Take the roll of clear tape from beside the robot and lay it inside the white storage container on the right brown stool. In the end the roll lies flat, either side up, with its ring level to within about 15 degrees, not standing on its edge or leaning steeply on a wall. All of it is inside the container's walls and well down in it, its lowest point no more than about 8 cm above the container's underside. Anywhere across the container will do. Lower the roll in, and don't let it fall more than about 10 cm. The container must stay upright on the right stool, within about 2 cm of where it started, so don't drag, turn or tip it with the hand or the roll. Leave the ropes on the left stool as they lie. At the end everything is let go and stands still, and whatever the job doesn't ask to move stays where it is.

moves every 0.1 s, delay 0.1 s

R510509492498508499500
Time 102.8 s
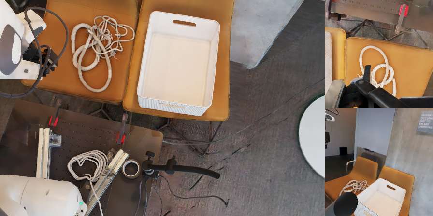C574 R412755356504600496400504502085e413661241

R520518484497517499500
R535531471494529497500
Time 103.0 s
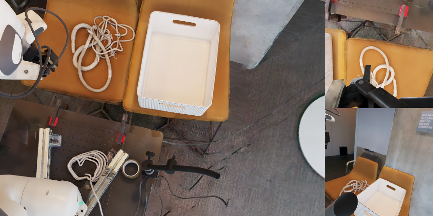C574 R413756355504600495400504505085e413661241

R546540462493537495500
R553546456492543493500
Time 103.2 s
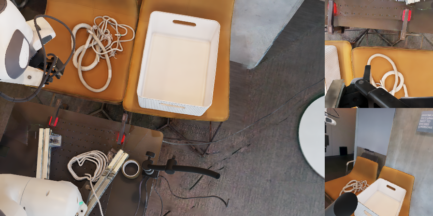C574 R417761351504599491402506519085e412661241

R556548453493545491500
R557549452494546489500
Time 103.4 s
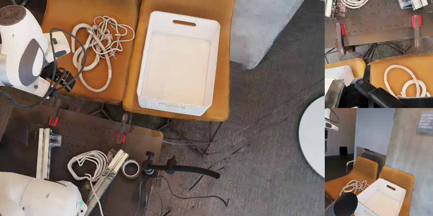C574 R425768344504599484408510539085e410661242

R556549452494547487500
R555549451494547486500
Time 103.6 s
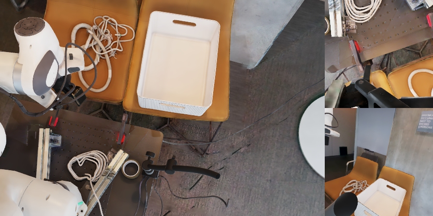C574 R434776336504598479421516559085e409661243

R555550451494546485500
R554550450495546484500
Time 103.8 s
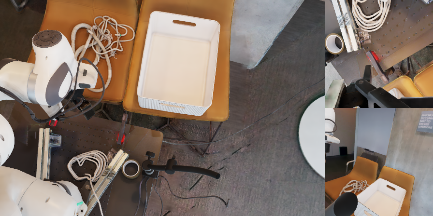C574 R442783329505597475438523575085e408661245

R553550450495546483500
R551550449496546483500
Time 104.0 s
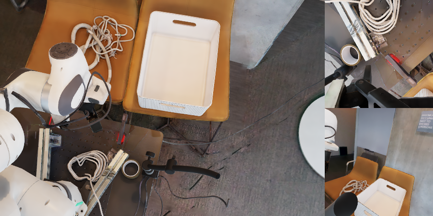C574 R450790321505595470460529587085e408660249

R549549449497545482500
R546549449499545482500
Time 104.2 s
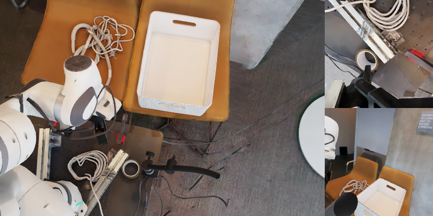C574 R458798313506594467484533593085e409659253

R544549450500544481500
R535544457502538483500
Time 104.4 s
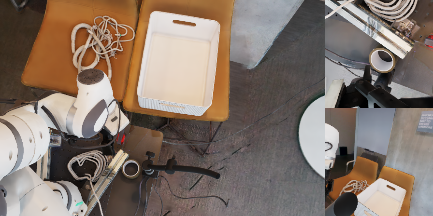C574 R466805305507593465509534593085e412659259

R528540465503533486500
R518532477504525489500
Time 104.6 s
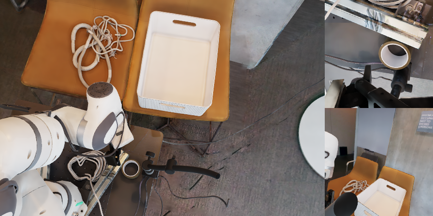C574 R472811297508593464530532590085e417659263

R512525485504518491500
R506516493503511494500
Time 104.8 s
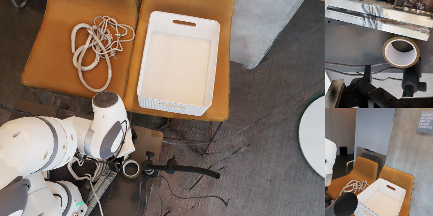C574 R475815293509593464543529586085e422659266

R503509498502506497500
R502504501501503498500
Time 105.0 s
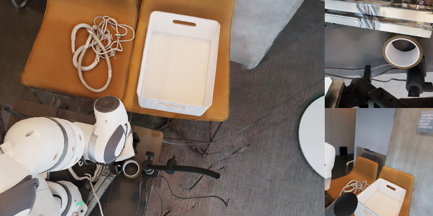C574 R475818292509593465548527583085e425659268

R502501502
R503500502
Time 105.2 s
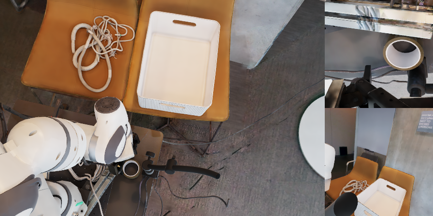C574 R475818292509593465549526583085e426659268

R503500502
R503500501
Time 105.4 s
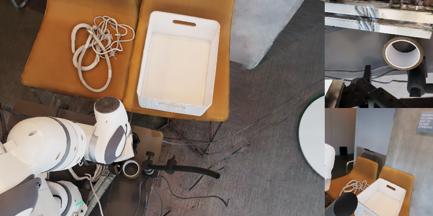C574 R475818292509593465550526583085e426659268

R502500500
hold
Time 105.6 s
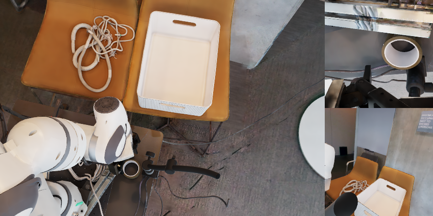C574 R476818292510593465550525583085e426659268

hold
hold
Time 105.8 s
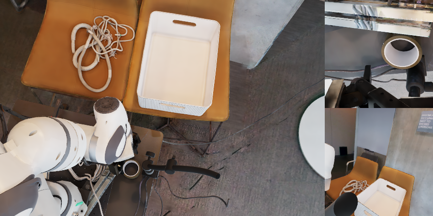C574 R476818292510593465550525583085e426659268

hold
R501509498502503499500
R502517496503507497500
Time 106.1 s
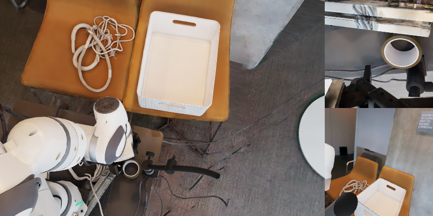C574 R476818292510593466551525583085e426659268

R502528493504509497500
R500535491504511497500
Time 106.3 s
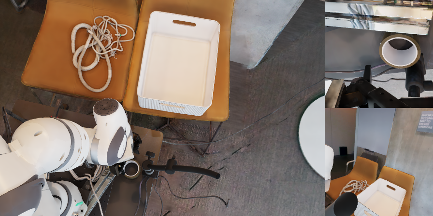C574 R477820292512594467553522582085e429660269

R500538493504510499500
R502539495503508500500
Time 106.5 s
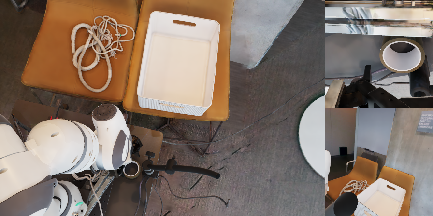C574 R477825290514594468557519580085e435661271

R503535497502505501500
R504532498502503501500
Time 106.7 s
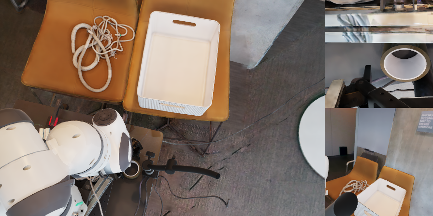C574 R476830289513594470560517578085e442663272

R504526498
R505521498
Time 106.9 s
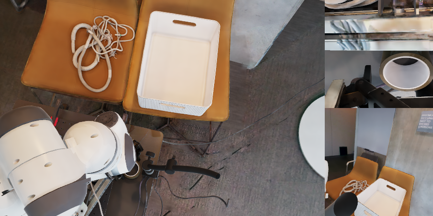C574 R476834289513595470561516578085e449666274

R505514499
R505508499
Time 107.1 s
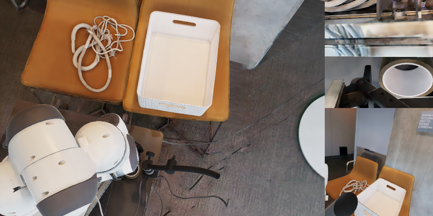C574 R476837288512595471561516577085e453668275

R504504500
R504502499
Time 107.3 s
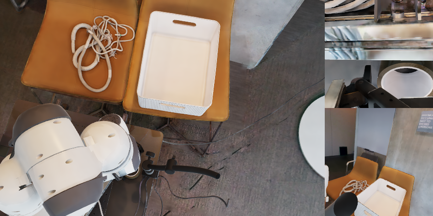C574 R476838288512595471561516577085e455669276

R504500499
R504500499
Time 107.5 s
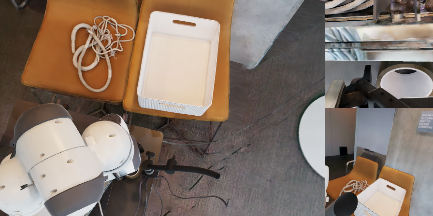C574 R477838288512595471562516577085e455669276

R503500499
hold
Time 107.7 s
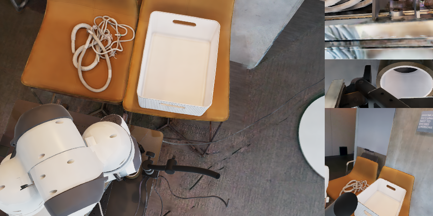C574 R477838288511595471562516577085e456669276

hold
hold
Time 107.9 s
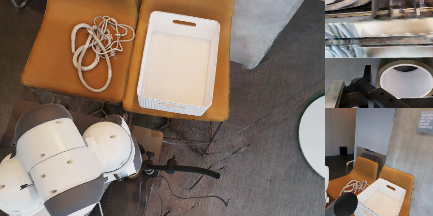C574 R478838288512595471562516577085e456669276

hold
hold
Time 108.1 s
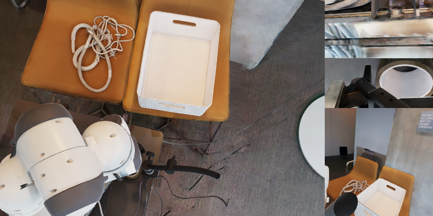C574 R477838288512595471562516577085e455669276

hold
hold
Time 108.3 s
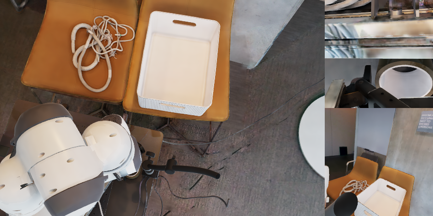C574 R477838288512595471562516577085e455669276

R500500500499500500460
R500500500499500500460
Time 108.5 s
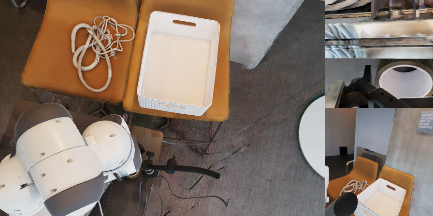C574 R477838288512595471562516577084e455669276

R500500500499500500460
R500500499499501500460
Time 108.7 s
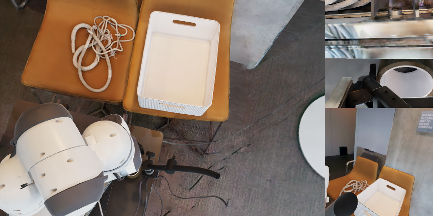C574 R477838288512595471562516577073e455669276

R500500499499501500460
R500500499499501500460
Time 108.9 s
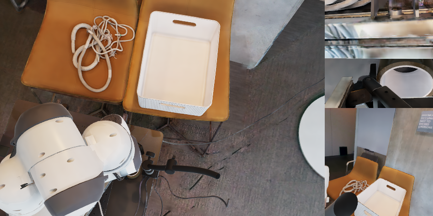C574 R477838288512595471562516577072e455669276

hold
hold
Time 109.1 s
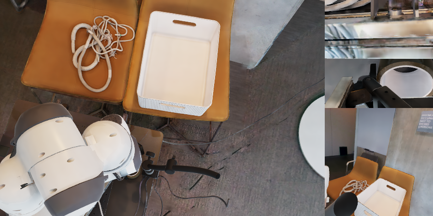C574 R477838288512595471562516577072e455669276

hold
hold
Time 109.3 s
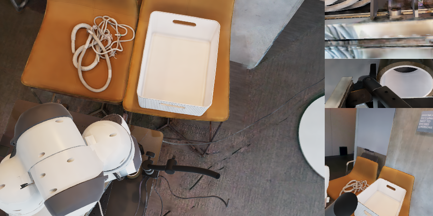C574 R477838288512595471562516577072e455669276

R500495499
R500490500498498500490
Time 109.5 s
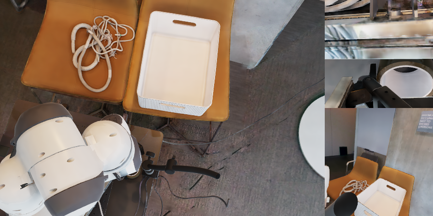C574 R477838288511595471563516576072e455669276

R500483498497496500490
R500476497496494499490
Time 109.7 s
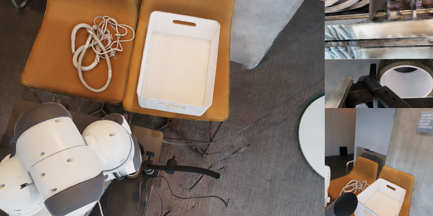C574 R477838289510595470563517576072e455669276

R499470492495493499490
R498466488494491499490
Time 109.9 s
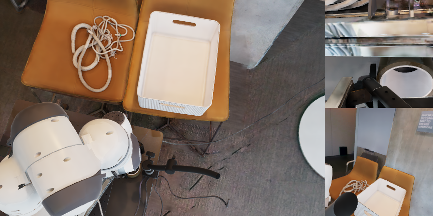C574 R478837289510594469561519577072e453668276

R496464484493490499490
R495465483493490500490
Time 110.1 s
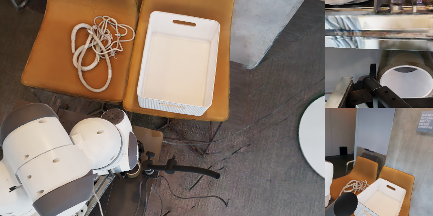C574 R478834289510594467558522578072e449666275

R494466484493491500490
R494467487493492501490
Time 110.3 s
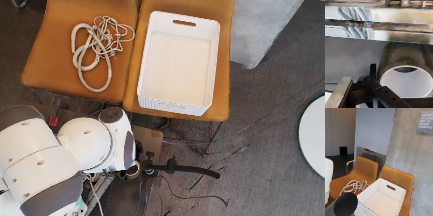C574 R477830287510593464555525580072e444664274

R495469493493493501490
R495470498494494502490
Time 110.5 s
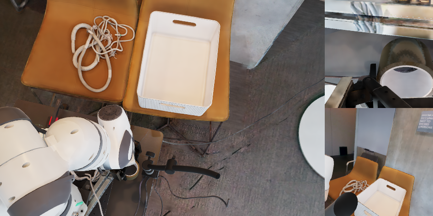C574 R476827286510592461552528581072e439662273

R498472510495495501490
R500473520496496501490
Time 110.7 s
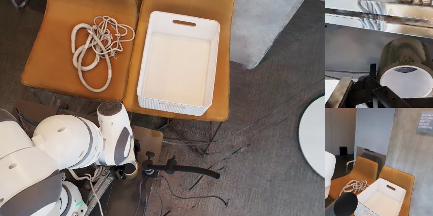C574 R476824287509591459550531581072e435661272

R507475531498497500490
R513477538499497499490
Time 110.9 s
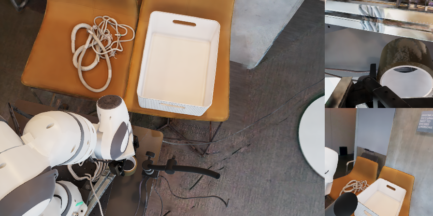C574 R475821291508591458549533581072e432661272

R521479543499498499490
R526480546499500499490
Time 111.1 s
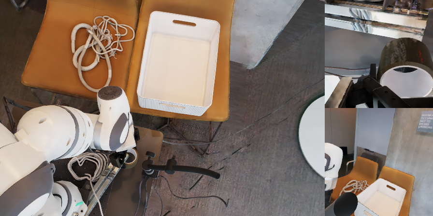C574 R476818298509591459548532582072e431661273

R531482552499501500490
R535485557500502501490
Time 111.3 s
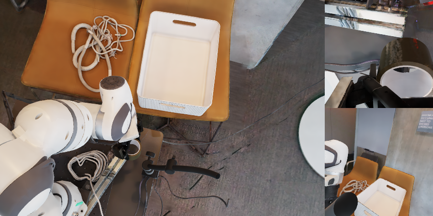C574 R480815305510591460549531582072e431661274

R540486564500503501490
R545487570500503501490
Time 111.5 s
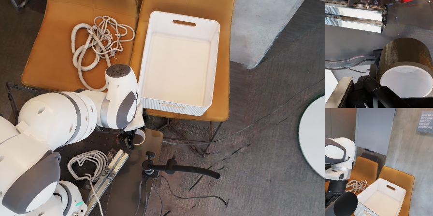C574 R485812314510591461550530582072e434662276

R548488574500503500490
R550490576500504500490
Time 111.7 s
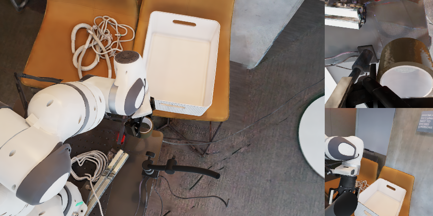C574 R491810324510592462551528581072e438664280

R551494577500504500490
R552497577500504500490
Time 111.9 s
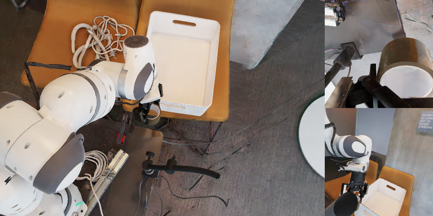C574 R497808336510592463552527581072e443667285

R554506577501505499490
R556512576501505499490
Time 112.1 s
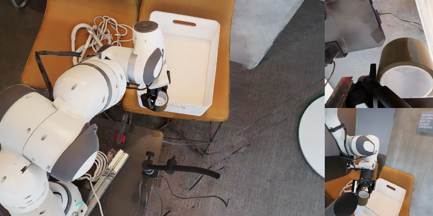C574 R504807347510593464552525581072e449671290

R557527571501506498490
R558539567501506498490
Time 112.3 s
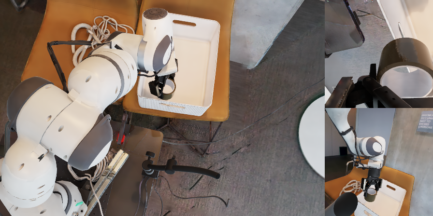C574 R511809359510594466553524581072e455677297

R556553559502507497490
R556561553502507496490
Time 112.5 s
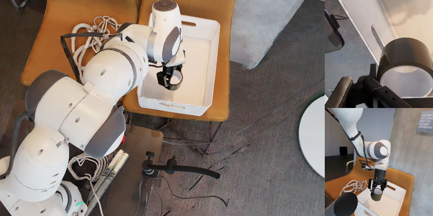C574 R517814369510594468555522581072e460685303

R550570543502507496490
R545575536502506495490
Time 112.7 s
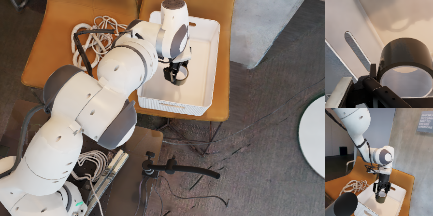C574 R523824376509595469557521579072e465695310

R535572525502505495490
R527567517502503495490
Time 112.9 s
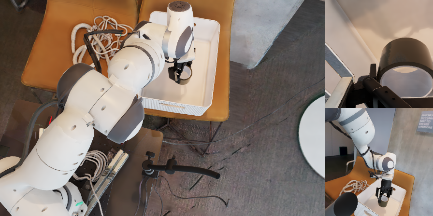C574 R527835380509595469559520578072e468706315

R522553511502502496490
R520541508502502496490
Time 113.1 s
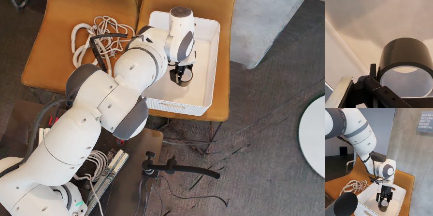C574 R528847381508595469560520578072e470715318

R519529507502502496490
R519521506502502496490
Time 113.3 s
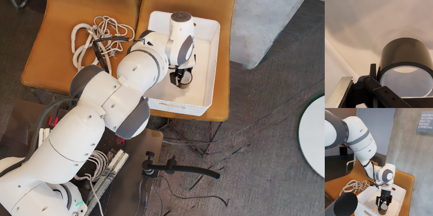C574 R528854382508595469560520577072e471721320

R517515505501501496490
R516512504501501496490
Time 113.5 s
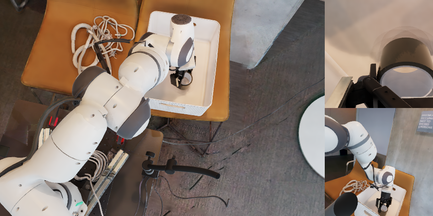C574 R529858382508595469560520577072e471725320

R516509504501501496490
R515506504502501496490
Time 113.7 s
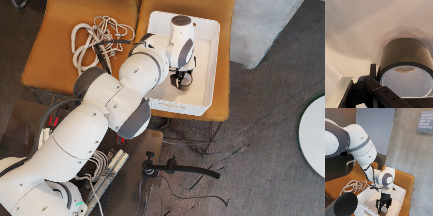C574 R529860382508595469560520577072e471727321

R515502503502501496490
R515499502502501496490
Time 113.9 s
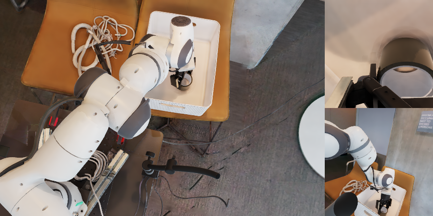C574 R529862383509595469560520577072e471728321

R515497502501502496490
R515497501501502496490
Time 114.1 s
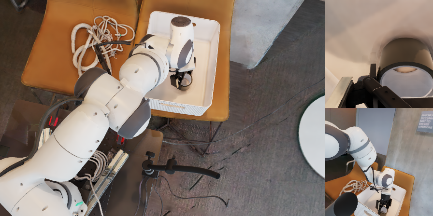C574 R529862383509595469560520578072e471729321

R514497501501502496490
R514497501501501496490
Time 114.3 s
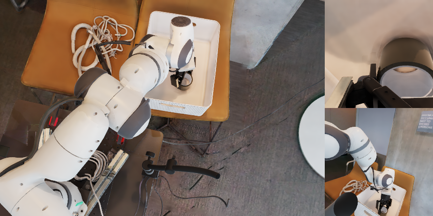C574 R529862383509595469560519577072e471729321

R512497501501501497490
R508498500
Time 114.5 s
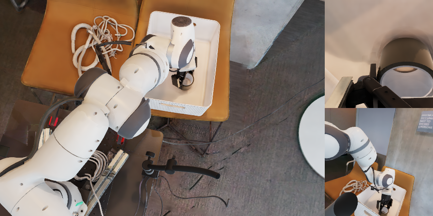C574 R531862383510595470561518577072e471729321

R504499500
hold
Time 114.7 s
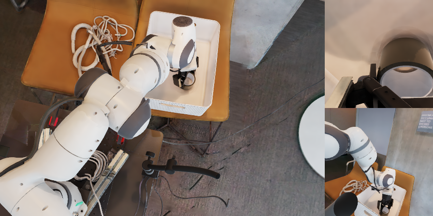C574 R532861383511595470562517577072e471729321

hold
hold
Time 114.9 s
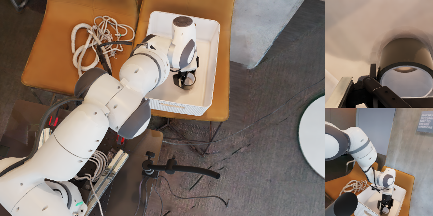C574 R532861383511595470562517577072e471729321

hold
hold
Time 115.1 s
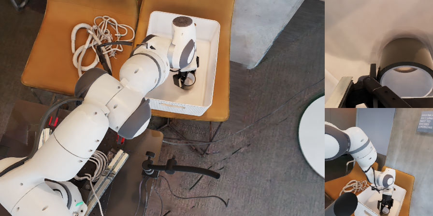C574 R533862383511595470562517577072e471729321

hold
R500500500500500500514
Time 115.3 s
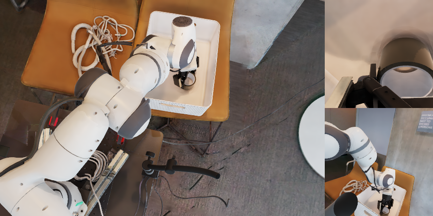C574 R533862383512595470562517577072e471729321

R499500500500500500513
R499500500500500500513
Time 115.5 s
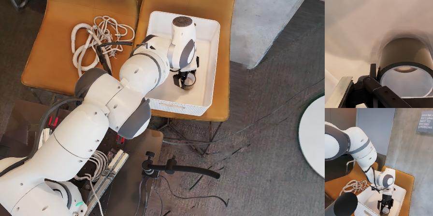C574 R533861383512595470562517577075e471729321

R499500500500500500507
hold
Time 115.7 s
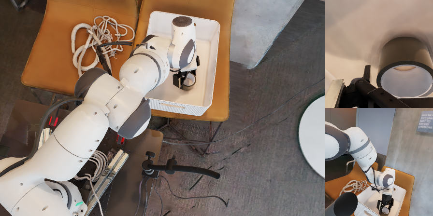C574 R533861383512595470562517577085e471729321

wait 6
R499488502
R498476504
R497457506
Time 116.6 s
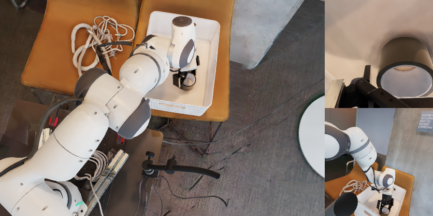C574 R533861384512595470562516577085e471729321

R495440505
R492427500
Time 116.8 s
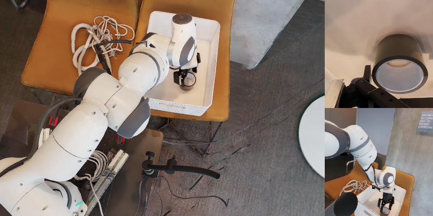C574 R534857386514595472562514577085e471727321

R487420494497501503500
R484418490497501504500
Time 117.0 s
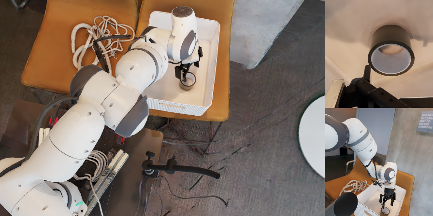C574 R535847388515595472562513578085e470721321

R482419487497500505500
R482425485498500506500
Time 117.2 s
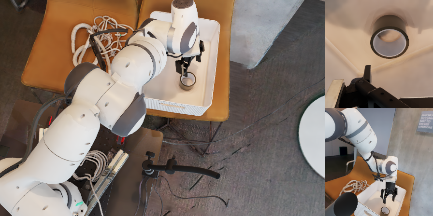C574 R535836389516595472563512577085e468714319

R482431484498499506500
R483452484498499506500
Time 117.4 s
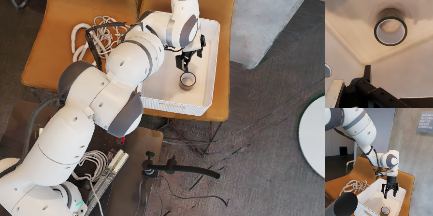C574 R535825389516595472563512577085e466708318

R483472485498499506500
R483488486498499506500
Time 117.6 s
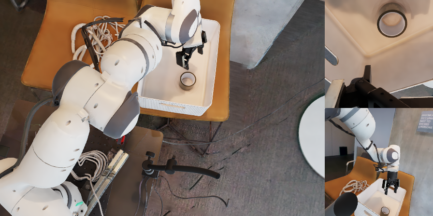C574 R535818388516595472563512577085e465703316

R484496488497499506500
R486497490498499506500
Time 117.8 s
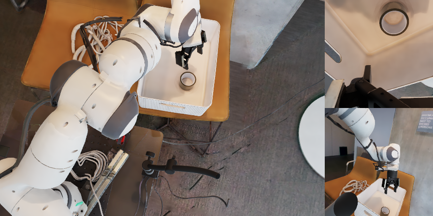C574 R534817387516595472563512577085e465702315

R488495491498499506500
R490494493499499504500
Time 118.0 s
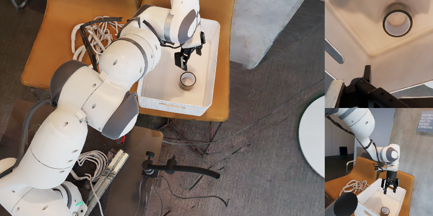C574 R533817387514595471563514577085e464701315

R493493495499499503500
R496495497
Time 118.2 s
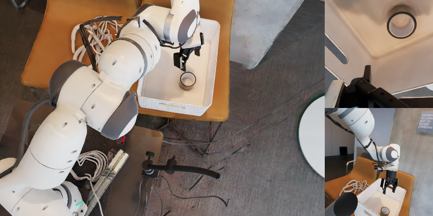C574 R532817386513595470562516577085e464701315

R498498498
hold
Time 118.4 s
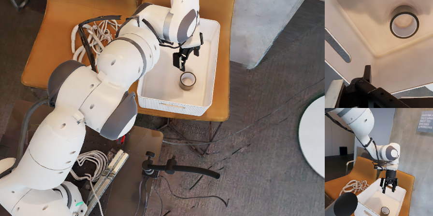C574 R531815385512595470562517577085e464700314

R501502500
R502502501
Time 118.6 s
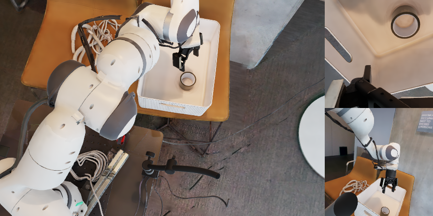C574 R531815385511595470561517577085e464699314

R502502502
R502501502
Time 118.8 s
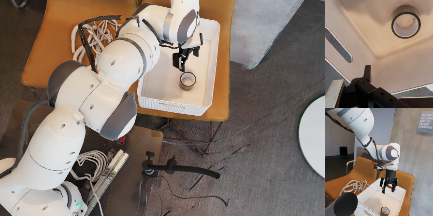C574 R531815385511595470561517577085e464699314

R501501502
R501501502
R502501502
R502501502
R502501502
R502501502
R502501502
R502501502
R502501502
R502501502
R502501502
R502502502
R501502501
R501502501
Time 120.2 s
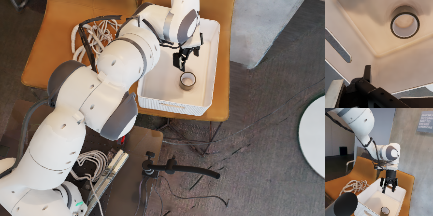C574 R531815385511595470562517577085e464700314

done
